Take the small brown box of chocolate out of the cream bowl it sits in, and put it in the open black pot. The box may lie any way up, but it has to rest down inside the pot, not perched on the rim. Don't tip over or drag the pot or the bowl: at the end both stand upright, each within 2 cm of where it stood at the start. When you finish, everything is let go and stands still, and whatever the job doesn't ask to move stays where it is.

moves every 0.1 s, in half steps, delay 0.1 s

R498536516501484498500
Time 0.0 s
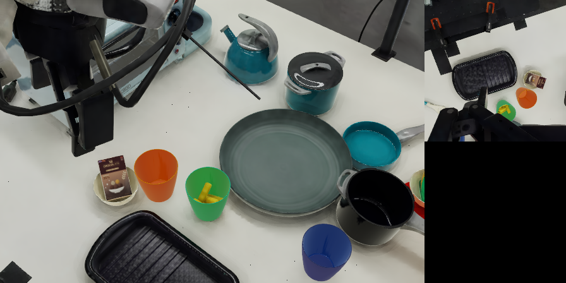C551 R463601337479598503446485583088e400538244

R495572532501470496500
R492616552500452494500
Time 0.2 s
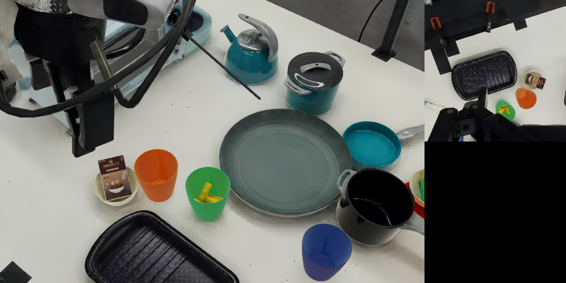C551 R462604339479598503442485580088e401538244

R490644564500440492500
R491656570499432489500
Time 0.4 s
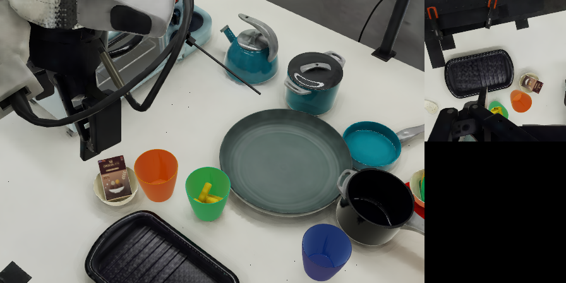C551 R461611342480598502435485574088e403537246

R492660574499430489500
R493656577499428489500
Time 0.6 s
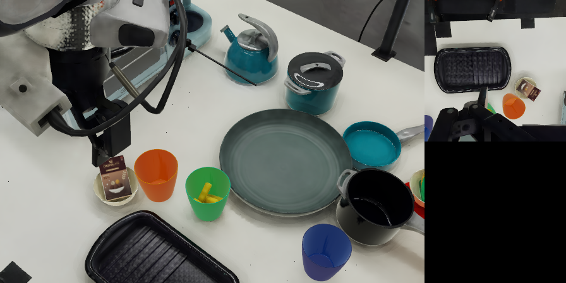C551 R460626349483599498421487560088e408534251

R494654579499428489500
R495650584499428489500
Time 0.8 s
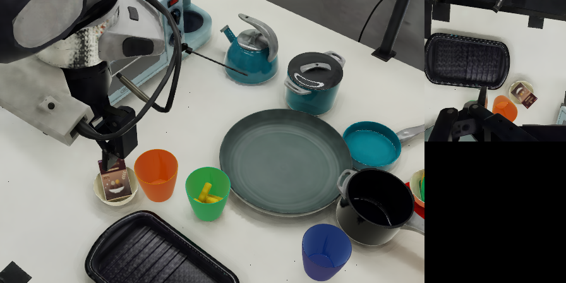C551 R458638354486599495411490545088e413533258

R497650586501428490500
R495650592501428490500
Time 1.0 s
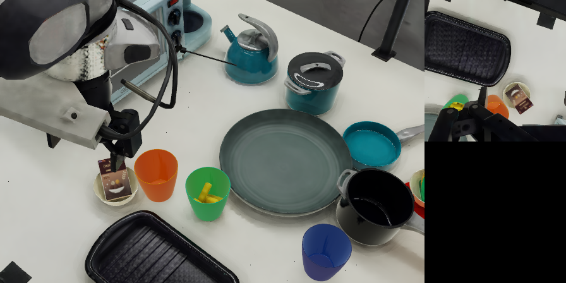C551 R457649360490599493405492529088e418531267

R494650594501428490500
R494644596498430491500
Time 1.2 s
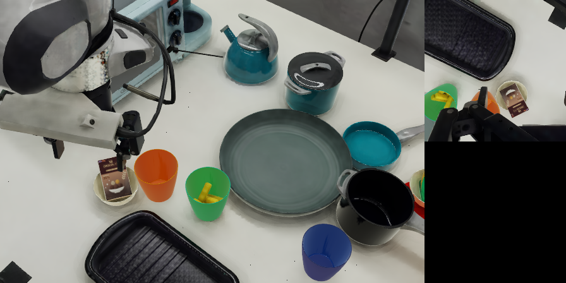C551 R457657365493599493401494516088e421531274

R493636600498432491500
R496616595500442494500
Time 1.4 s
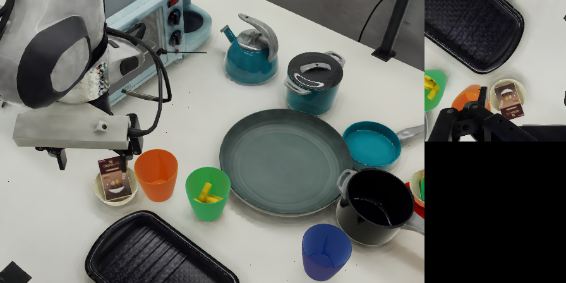C551 R455670372498600491400498495088e426534287

R498602589502448494500
R503564565501466496500
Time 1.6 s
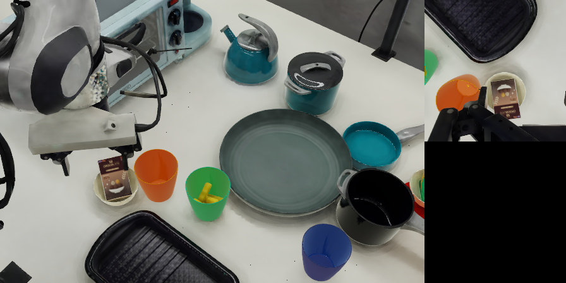C551 R454677376500600491401499485088e429536294

R507534543501478498500
R509508527502488499500
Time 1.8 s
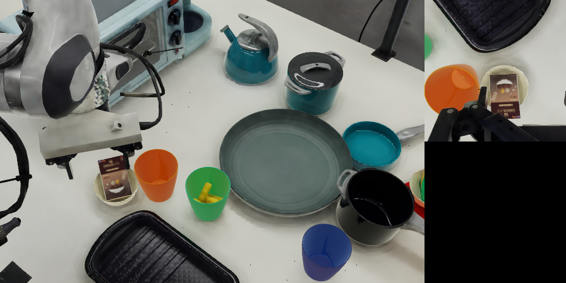C551 R454683380501600490403499477088e432538301

R511494520502492499500
R508490515502494499500
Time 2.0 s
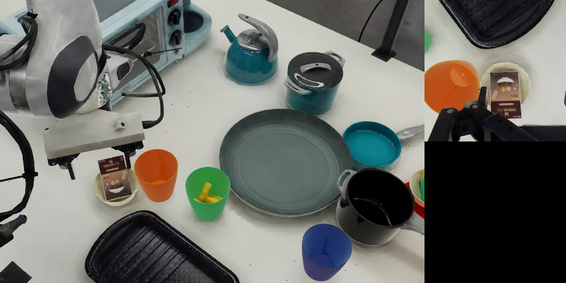C551 R454684381501600490403499475088e432539303

R509492513502494499500
R506494508
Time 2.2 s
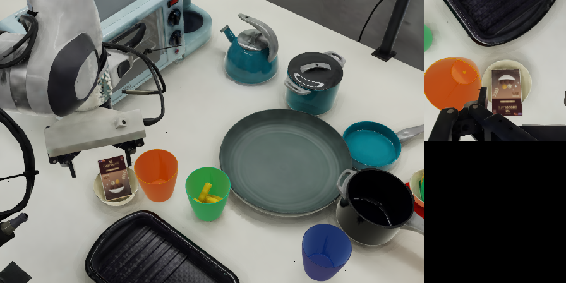C551 R454684382501600491403499474088e432539303

R505496504
hold
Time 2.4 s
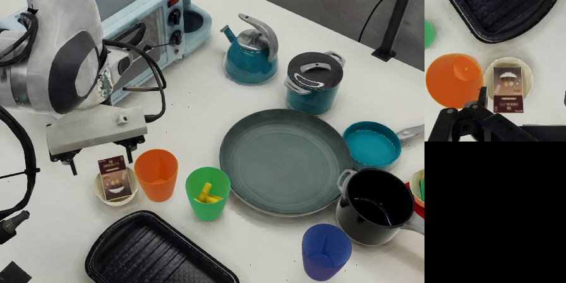C551 R455683383502600492404500473088e432539303

hold
hold
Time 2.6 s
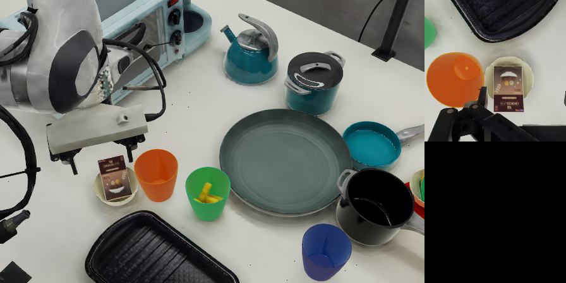C551 R455683383502600492404500473088e432539303

hold
R502508532496500499490
R501516565492498498490
R498542574490500497489
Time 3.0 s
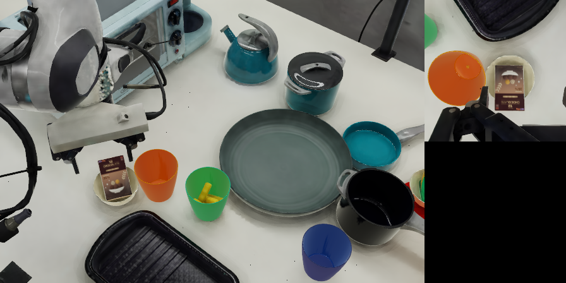C551 R455683384503600492404500472082e433540304

R492568573488502499500
R491582547490504499500
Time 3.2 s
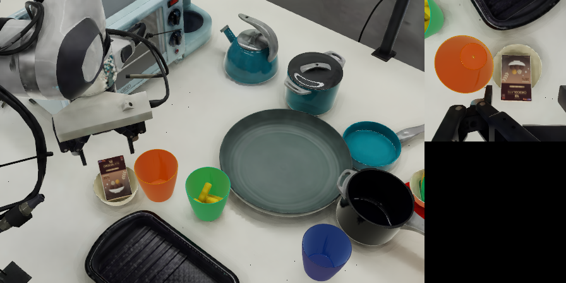C551 R456684390504600491405501470076e434542308

R492584527490506499500
R494570513494506498500
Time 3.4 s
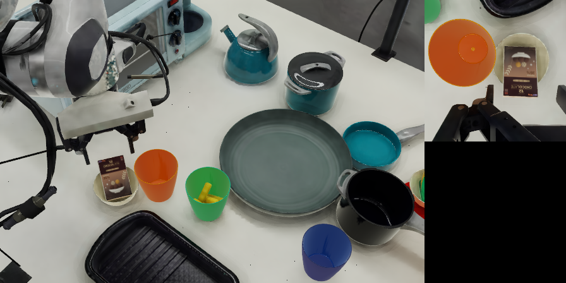C551 R455690393503599489405500469074e436546314

R497554510497506497500
R495532509499506498500
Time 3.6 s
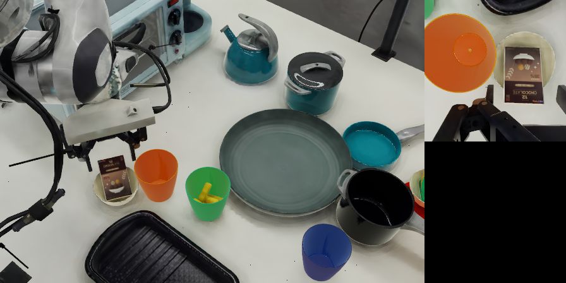C551 R456696393503599487405499469074e438549318

R493516509501506498500
R493508509501506498500
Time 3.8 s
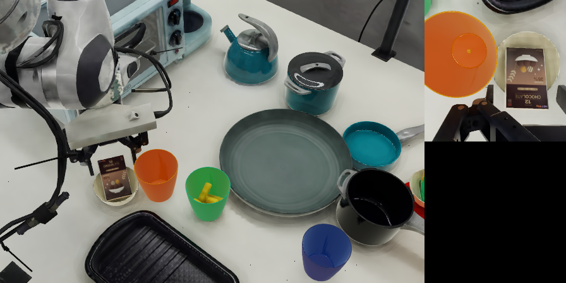C551 R456697393503599486405499469074e438550319

R493504509501506496500
R494504507501506496500
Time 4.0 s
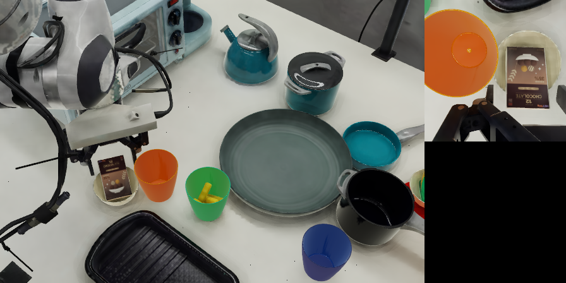C551 R456698393503599486405499469074e438550319

R493504504501506498500
R493506504
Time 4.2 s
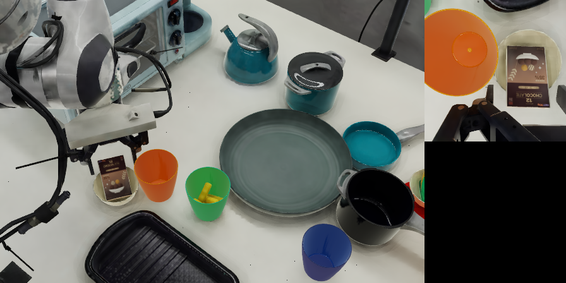C551 R455697394504599486404499470074e438550319

R497504503
R499504502
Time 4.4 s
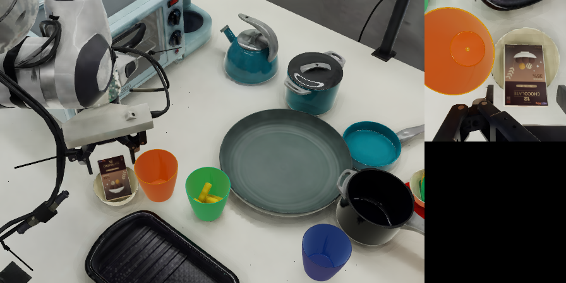C551 R455698394504599486404500471074e437550320

hold
hold
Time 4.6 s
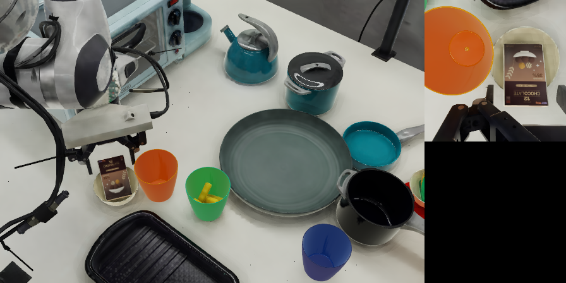C551 R455698394504599486404500472074e437551320

hold
hold
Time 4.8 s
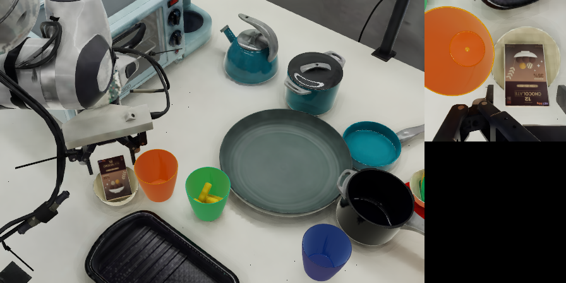C551 R455698394504599486404500472074e437551320

hold
R498498499500500500460
R498498499500500500460
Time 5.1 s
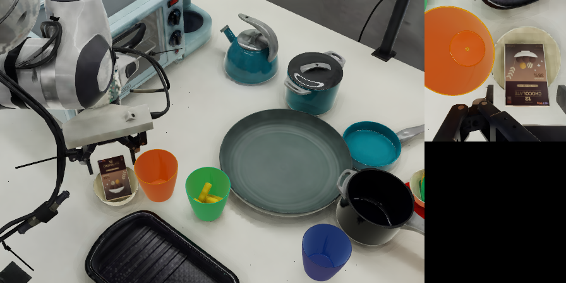C551 R455698394504599486404500472071e437551320

R498498499500500500460
R498498499500500500460
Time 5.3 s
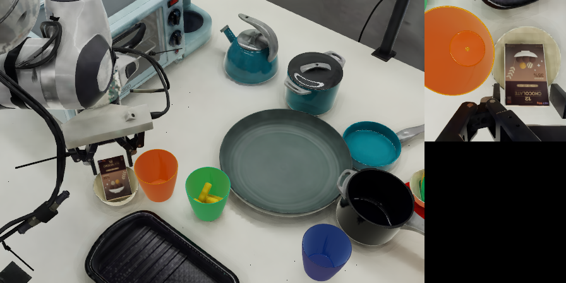C551 R455698394504599486404500472051e437551320

R500496500500500500460
R501496498500500500460
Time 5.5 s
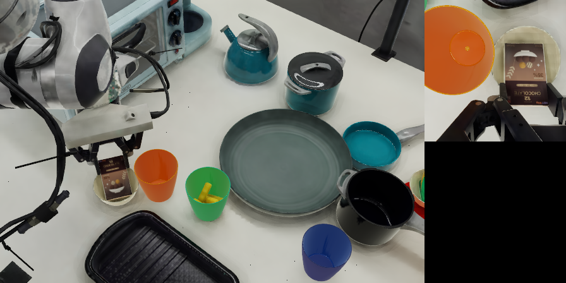C551 R455698394504599487404500472048e437551320

R499472504500500500460
R498446508500500500460
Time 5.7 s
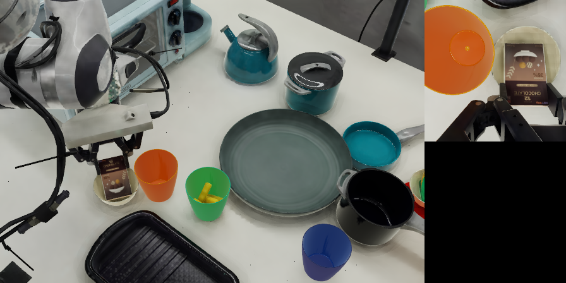C551 R455698394504599487404500472048e437551320

R494406513
R490372514
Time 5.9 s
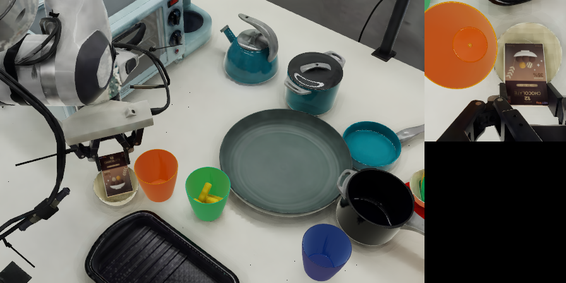C551 R456695396505599488404501472048e437549318

R497338512499500502490
R506318510
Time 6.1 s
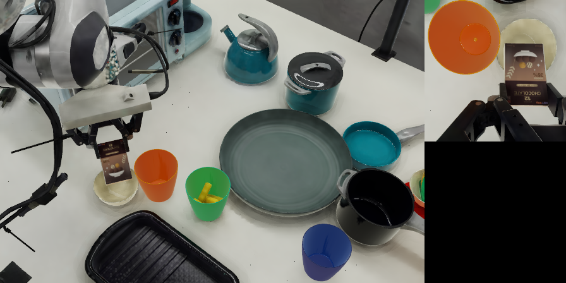C551 R455685399505599488404502473048e435546315

R551334489503498505490
R591358473502496507490
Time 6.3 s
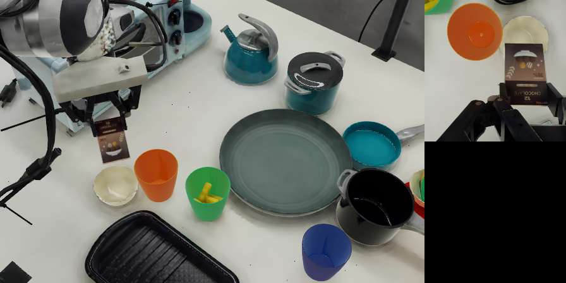C551 R456675401506599489404502473048e434543310

R634408452502496507490
R658446440502496507490
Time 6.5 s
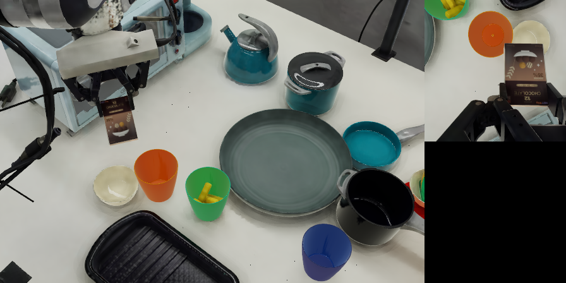C551 R466662399506599491404503474048e433540304

R665476436502494509490
R662488440502494509490
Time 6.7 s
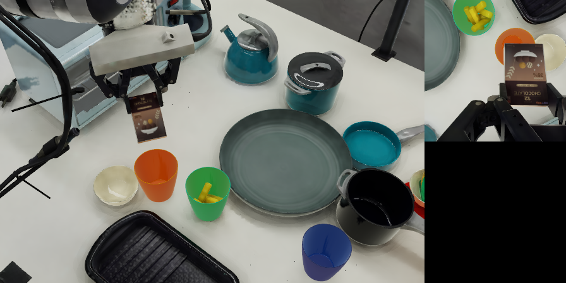C551 R480659395505600492403503474048e435539301

R661494445502494509490
R660498454504494507490
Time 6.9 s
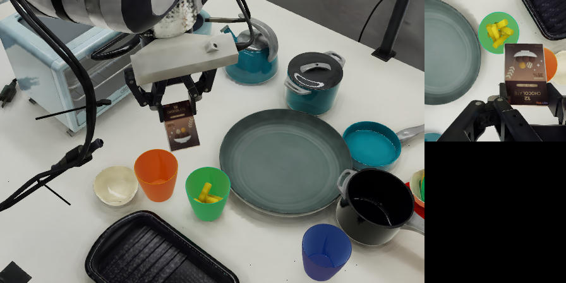C551 R493658389505600493403503474048e438539300

R661506458504494507490
R665512461506494508490
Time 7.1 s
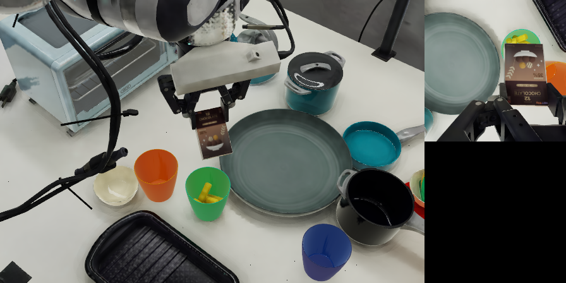C551 R502658386504600493403503474048e441540300

R666518463506494508490
R669522466506494508490
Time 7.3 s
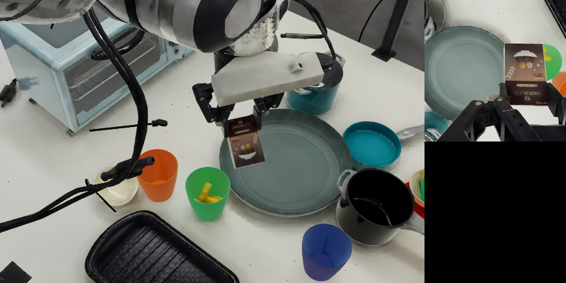C551 R518658381504600495403502474048e446542301

R671528469506494508490
R673530469506494508490
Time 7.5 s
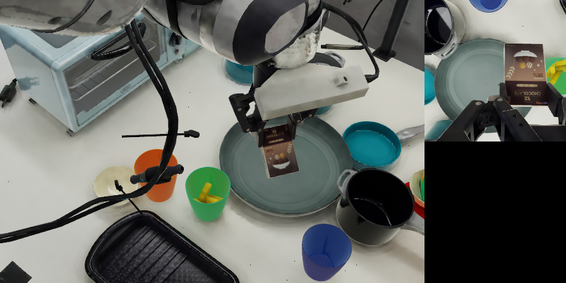C551 R531659377503600496403502474048e451545303

R664530471506494508490
R656530471506494508490
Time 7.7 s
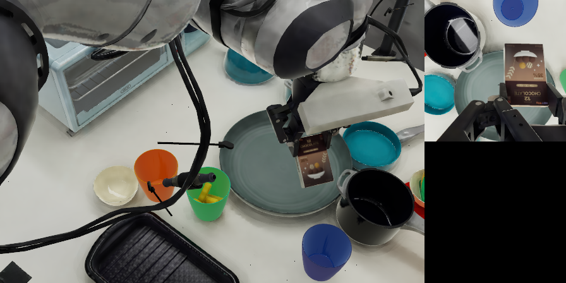C551 R544661374503600498403503475048e457549304

R635526478504492507490
R617522483504492507490
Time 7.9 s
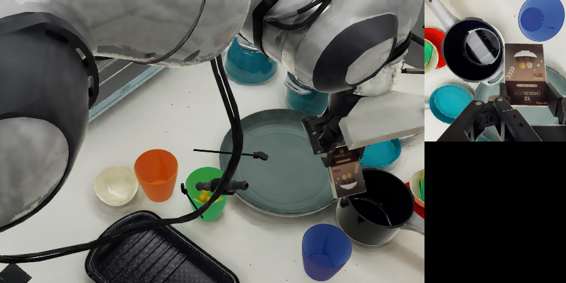C551 R555663371503600499403503475048e463553305

R574514496502494509490
R540508505502494509490
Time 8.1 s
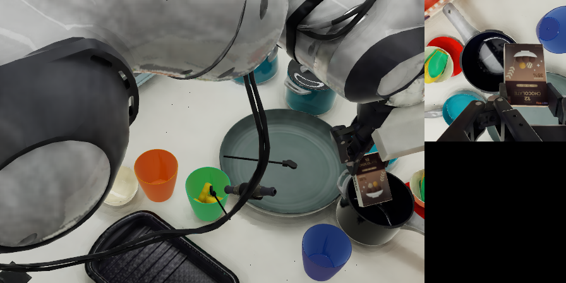C551 R561664370503600499403503474048e466556306

R514504508502494507490
R502500509502494507490
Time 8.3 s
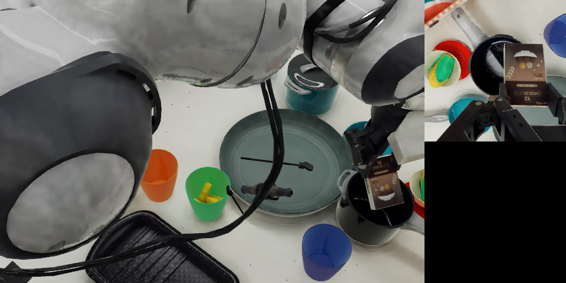C551 R564665369503600499403502474048e469558307

R496500505502494507490
R495498503502494507490
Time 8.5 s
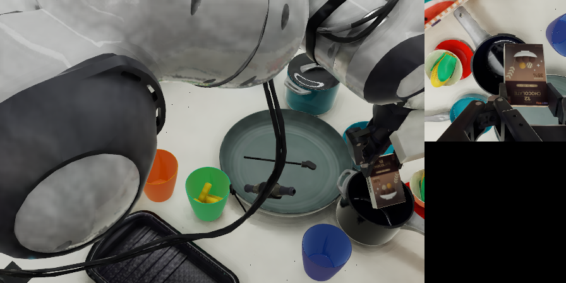C551 R565665370502600499404502474048e469559307

R497500503503496505490
hold
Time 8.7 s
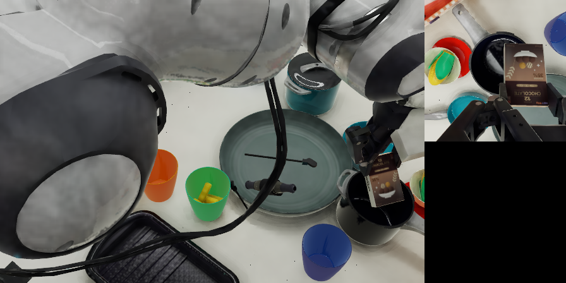C551 R564665370501600499404501473048e469559307

hold
hold
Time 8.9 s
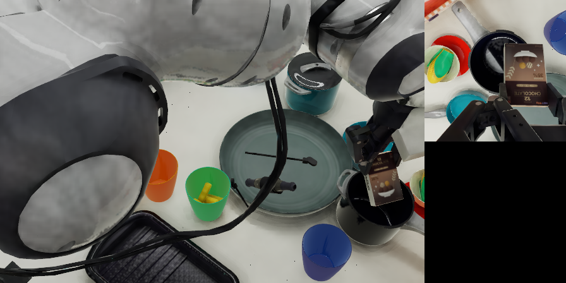C551 R564665371500600500404500472048e470560307

hold
hold
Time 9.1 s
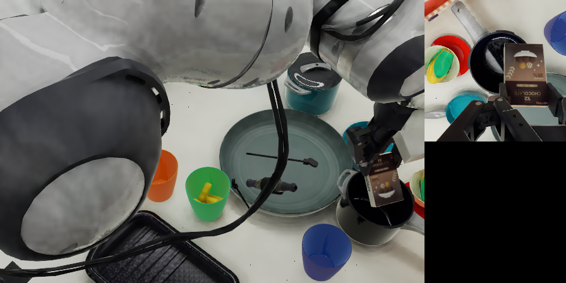C551 R564665370500600500404500472048e470560307

hold
hold
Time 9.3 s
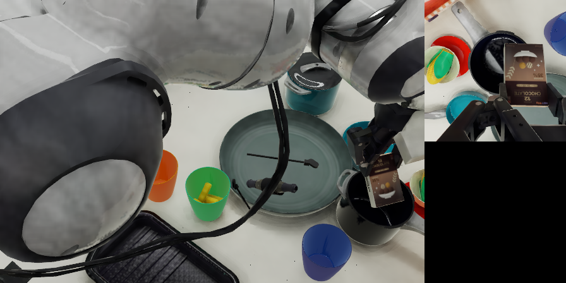C551 R564665370500600500404500472048e470560307

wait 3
R516520509512500503490
R533540517525500507490
R540566520537500510490
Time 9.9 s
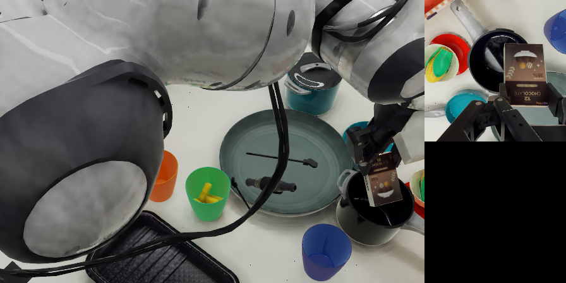C551 R564666372497600504404499472048e471561306

R543588516543500510490
R533604509532500505490
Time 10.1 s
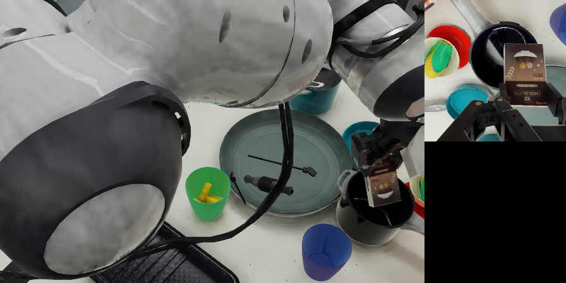C551 R566670372494599512404498472048e474563305

R523610508520500502490
R511596511509500498490
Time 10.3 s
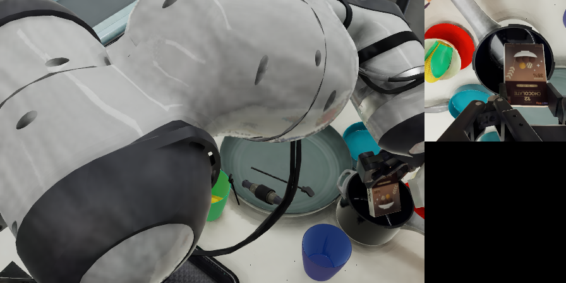C551 R568677372492598520404498472048e478566304

R506580516
R506556516
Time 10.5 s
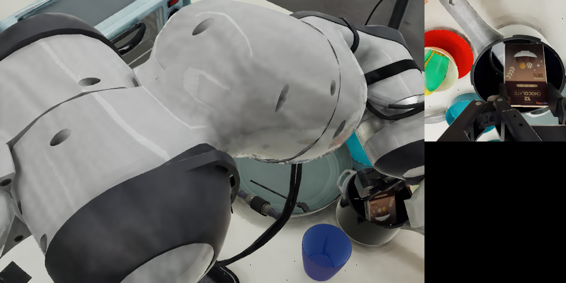C551 R569685372491597522404497472048e481570304

R509538513502498494490
R510526509502500494490
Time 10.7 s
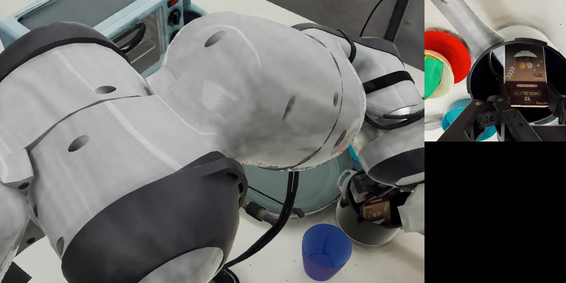C551 R568690373491597522404497472048e482572305

R510520507
R509514505
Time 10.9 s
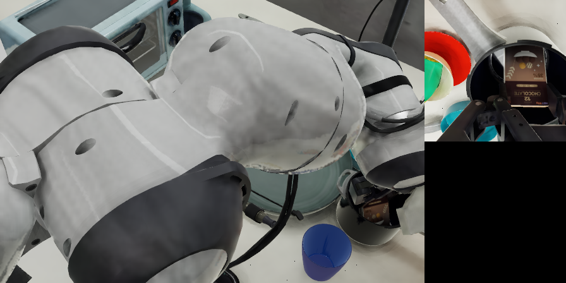C551 R568691373491597523404498472048e482573305

R509510505
R507508504
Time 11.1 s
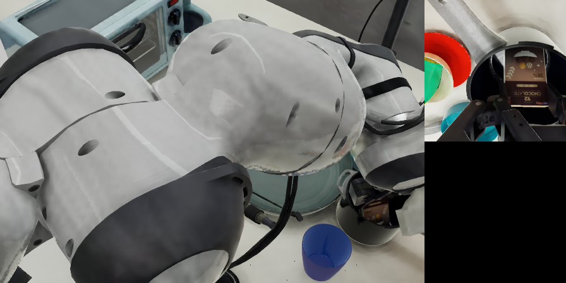C551 R569692373491597523404498472048e483573305

R507506504
R507506504
R507506504
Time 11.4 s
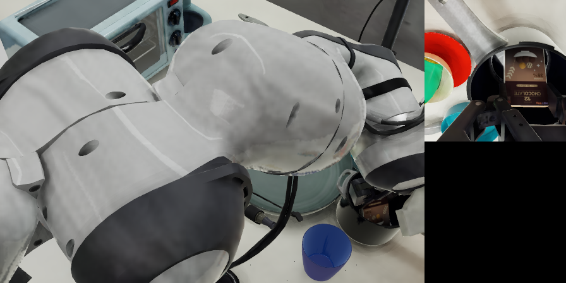C551 R569692373491597523404498472048e483573305

R505506504
R501506502
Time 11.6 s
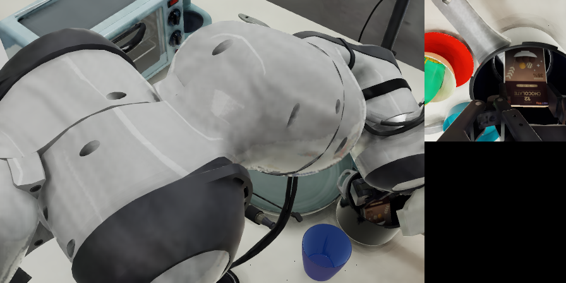C551 R570692373492597523404499472048e483574305

R499504502
hold
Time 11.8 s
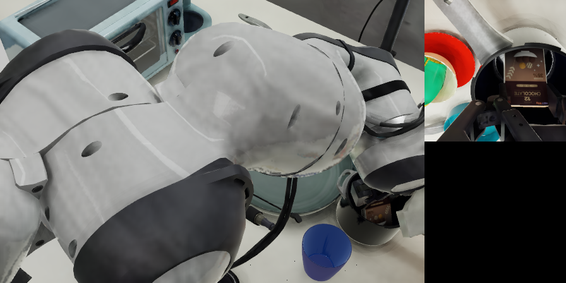C551 R570693373493597523404500472048e483574305

hold
hold
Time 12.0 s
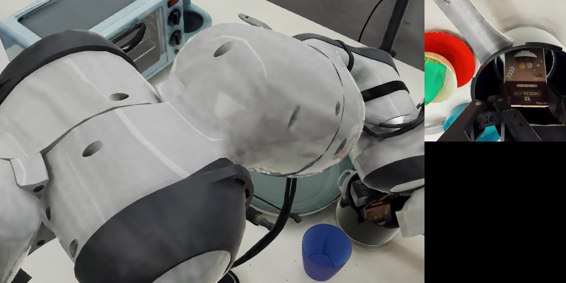C551 R570693374493597523404500472048e483574305

hold
hold
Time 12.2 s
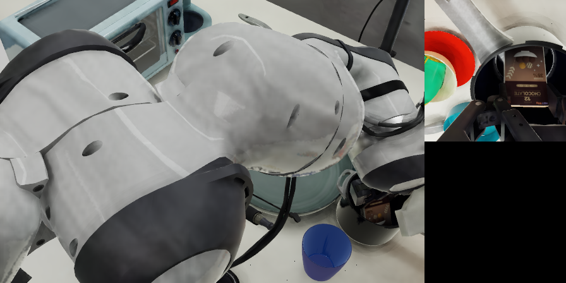C551 R570693374493597523404500472048e483574305

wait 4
R499498498500500500514
R498496499500500500511
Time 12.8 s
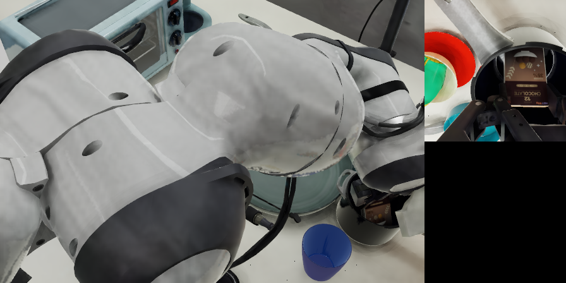C551 R570693374493597523404500472048e483574305

R498496499500498500511
R498496499500498500505
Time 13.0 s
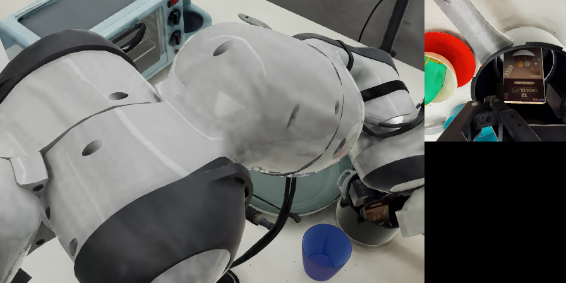C551 R570693374493597523404500472059e483574305

R499472496
R500446494
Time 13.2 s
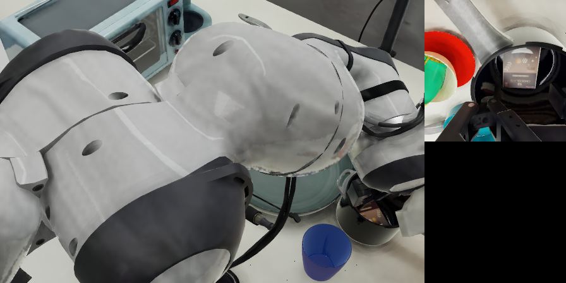C551 R570693374493597523404500472059e483574305

R501410488
R497382482
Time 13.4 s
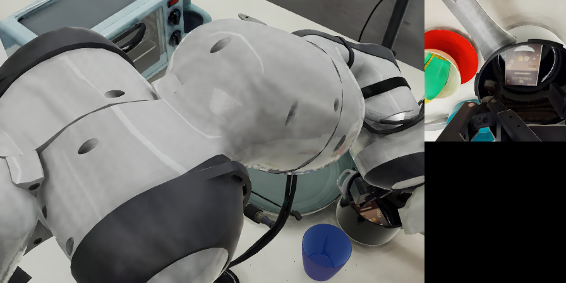C551 R571690374494597524404501472059e482573305

R492364475
R490356468
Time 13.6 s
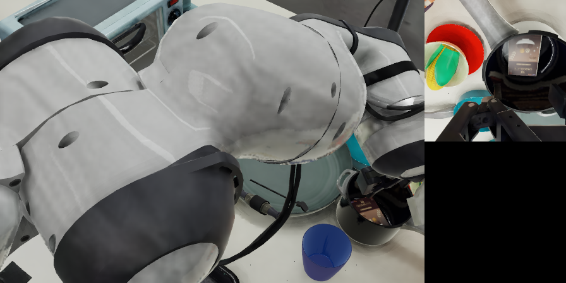C551 R572682374495597524404502471059e480569304

R487398471496502505500
R486442475496502505500
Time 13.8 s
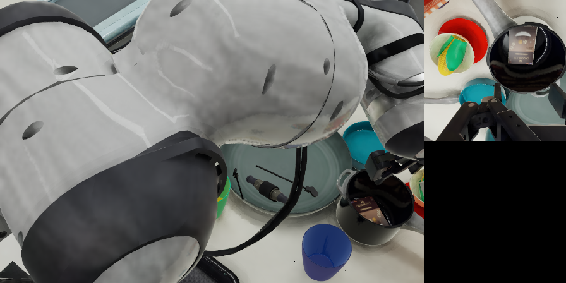C551 R573671373495597525404503470059e478565302

R485484479496504507500
R484506483496504507500
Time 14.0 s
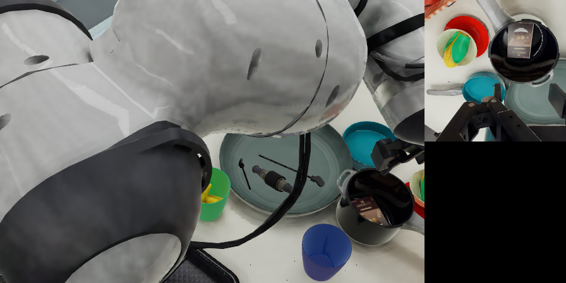C551 R572665372495597525405503470059e476562301

R488512484496504507500
R491506487496504505500
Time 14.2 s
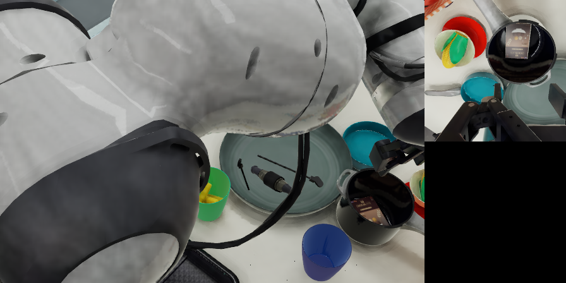C551 R572666371495597525405502470059e476562301

R494502490
R497498495
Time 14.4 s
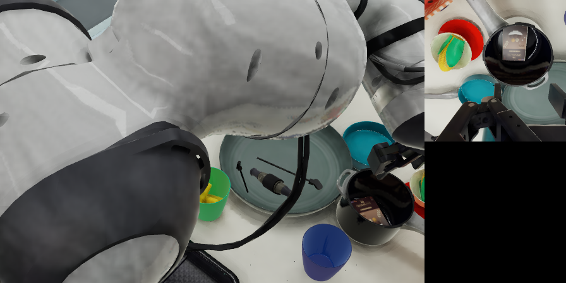C551 R571666370493597524404501471059e476562301

R499498498
R498496501
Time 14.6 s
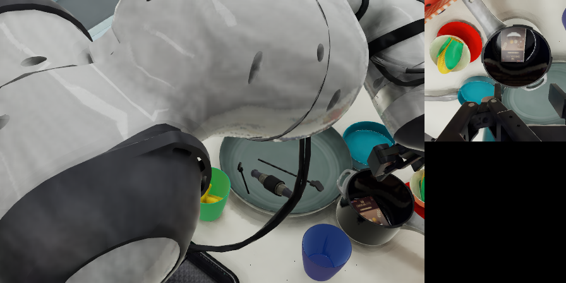C551 R571667370493597524404500472059e476562300

R499496502
R499496502
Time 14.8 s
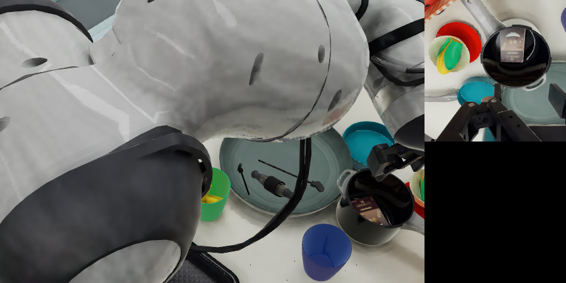C551 R571667370493597523404500472059e476562300

hold
hold
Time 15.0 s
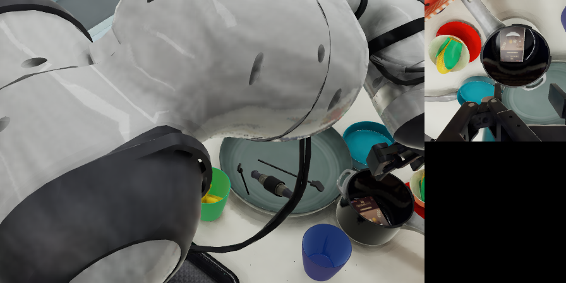C551 R570666370493597523404500472059e476562300

hold
hold
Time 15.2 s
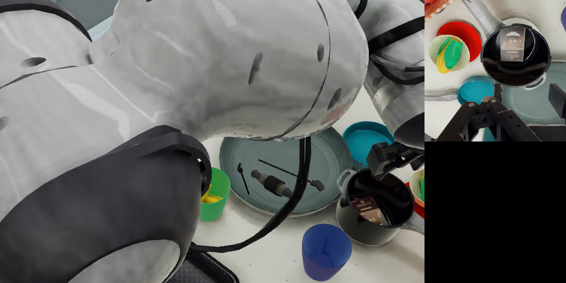C551 R571666370493597523404500472059e476562300

hold
hold
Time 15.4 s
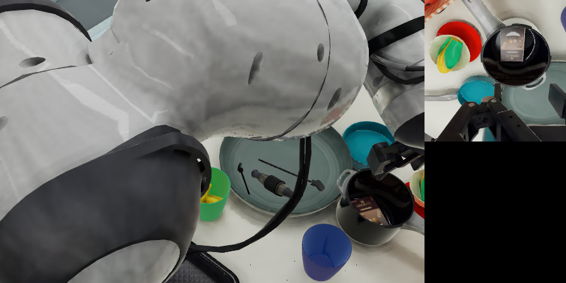C551 R571666370493597523404500472059e476562300

hold
hold
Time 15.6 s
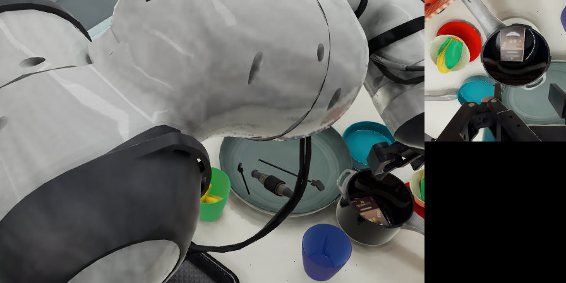C551 R571666370493597523404500472059e476562300

hold
hold
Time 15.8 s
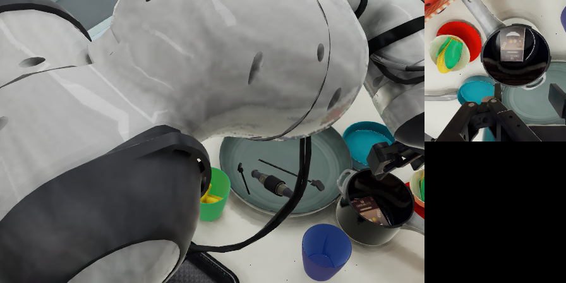C551 R571666370493597523404500472059e476562300

hold
hold
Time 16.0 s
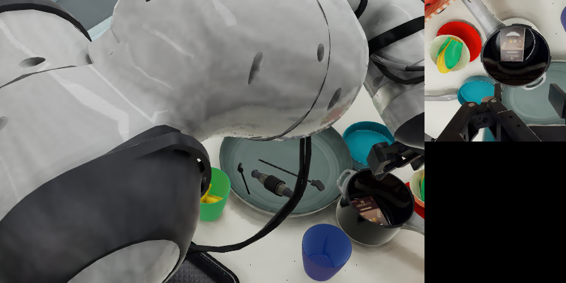C551 R571666370493597523404500472059e476562300

hold
hold
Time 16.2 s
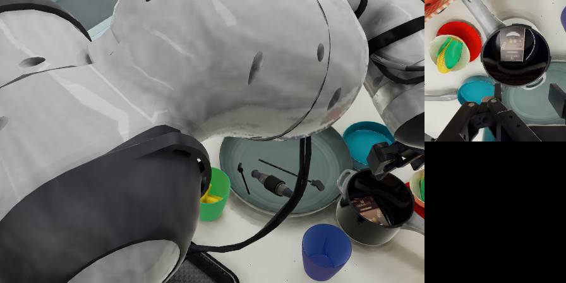C551 R571666370493597523404500472059e476562300

hold
hold
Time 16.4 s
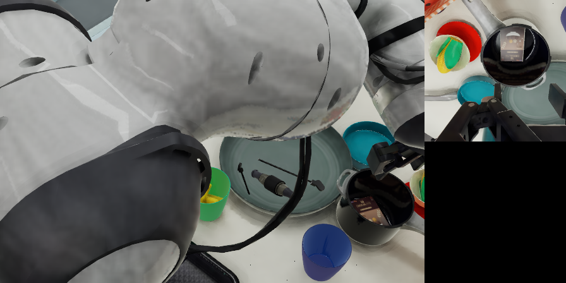C551 R571666370493597523404500472059e476562300

done
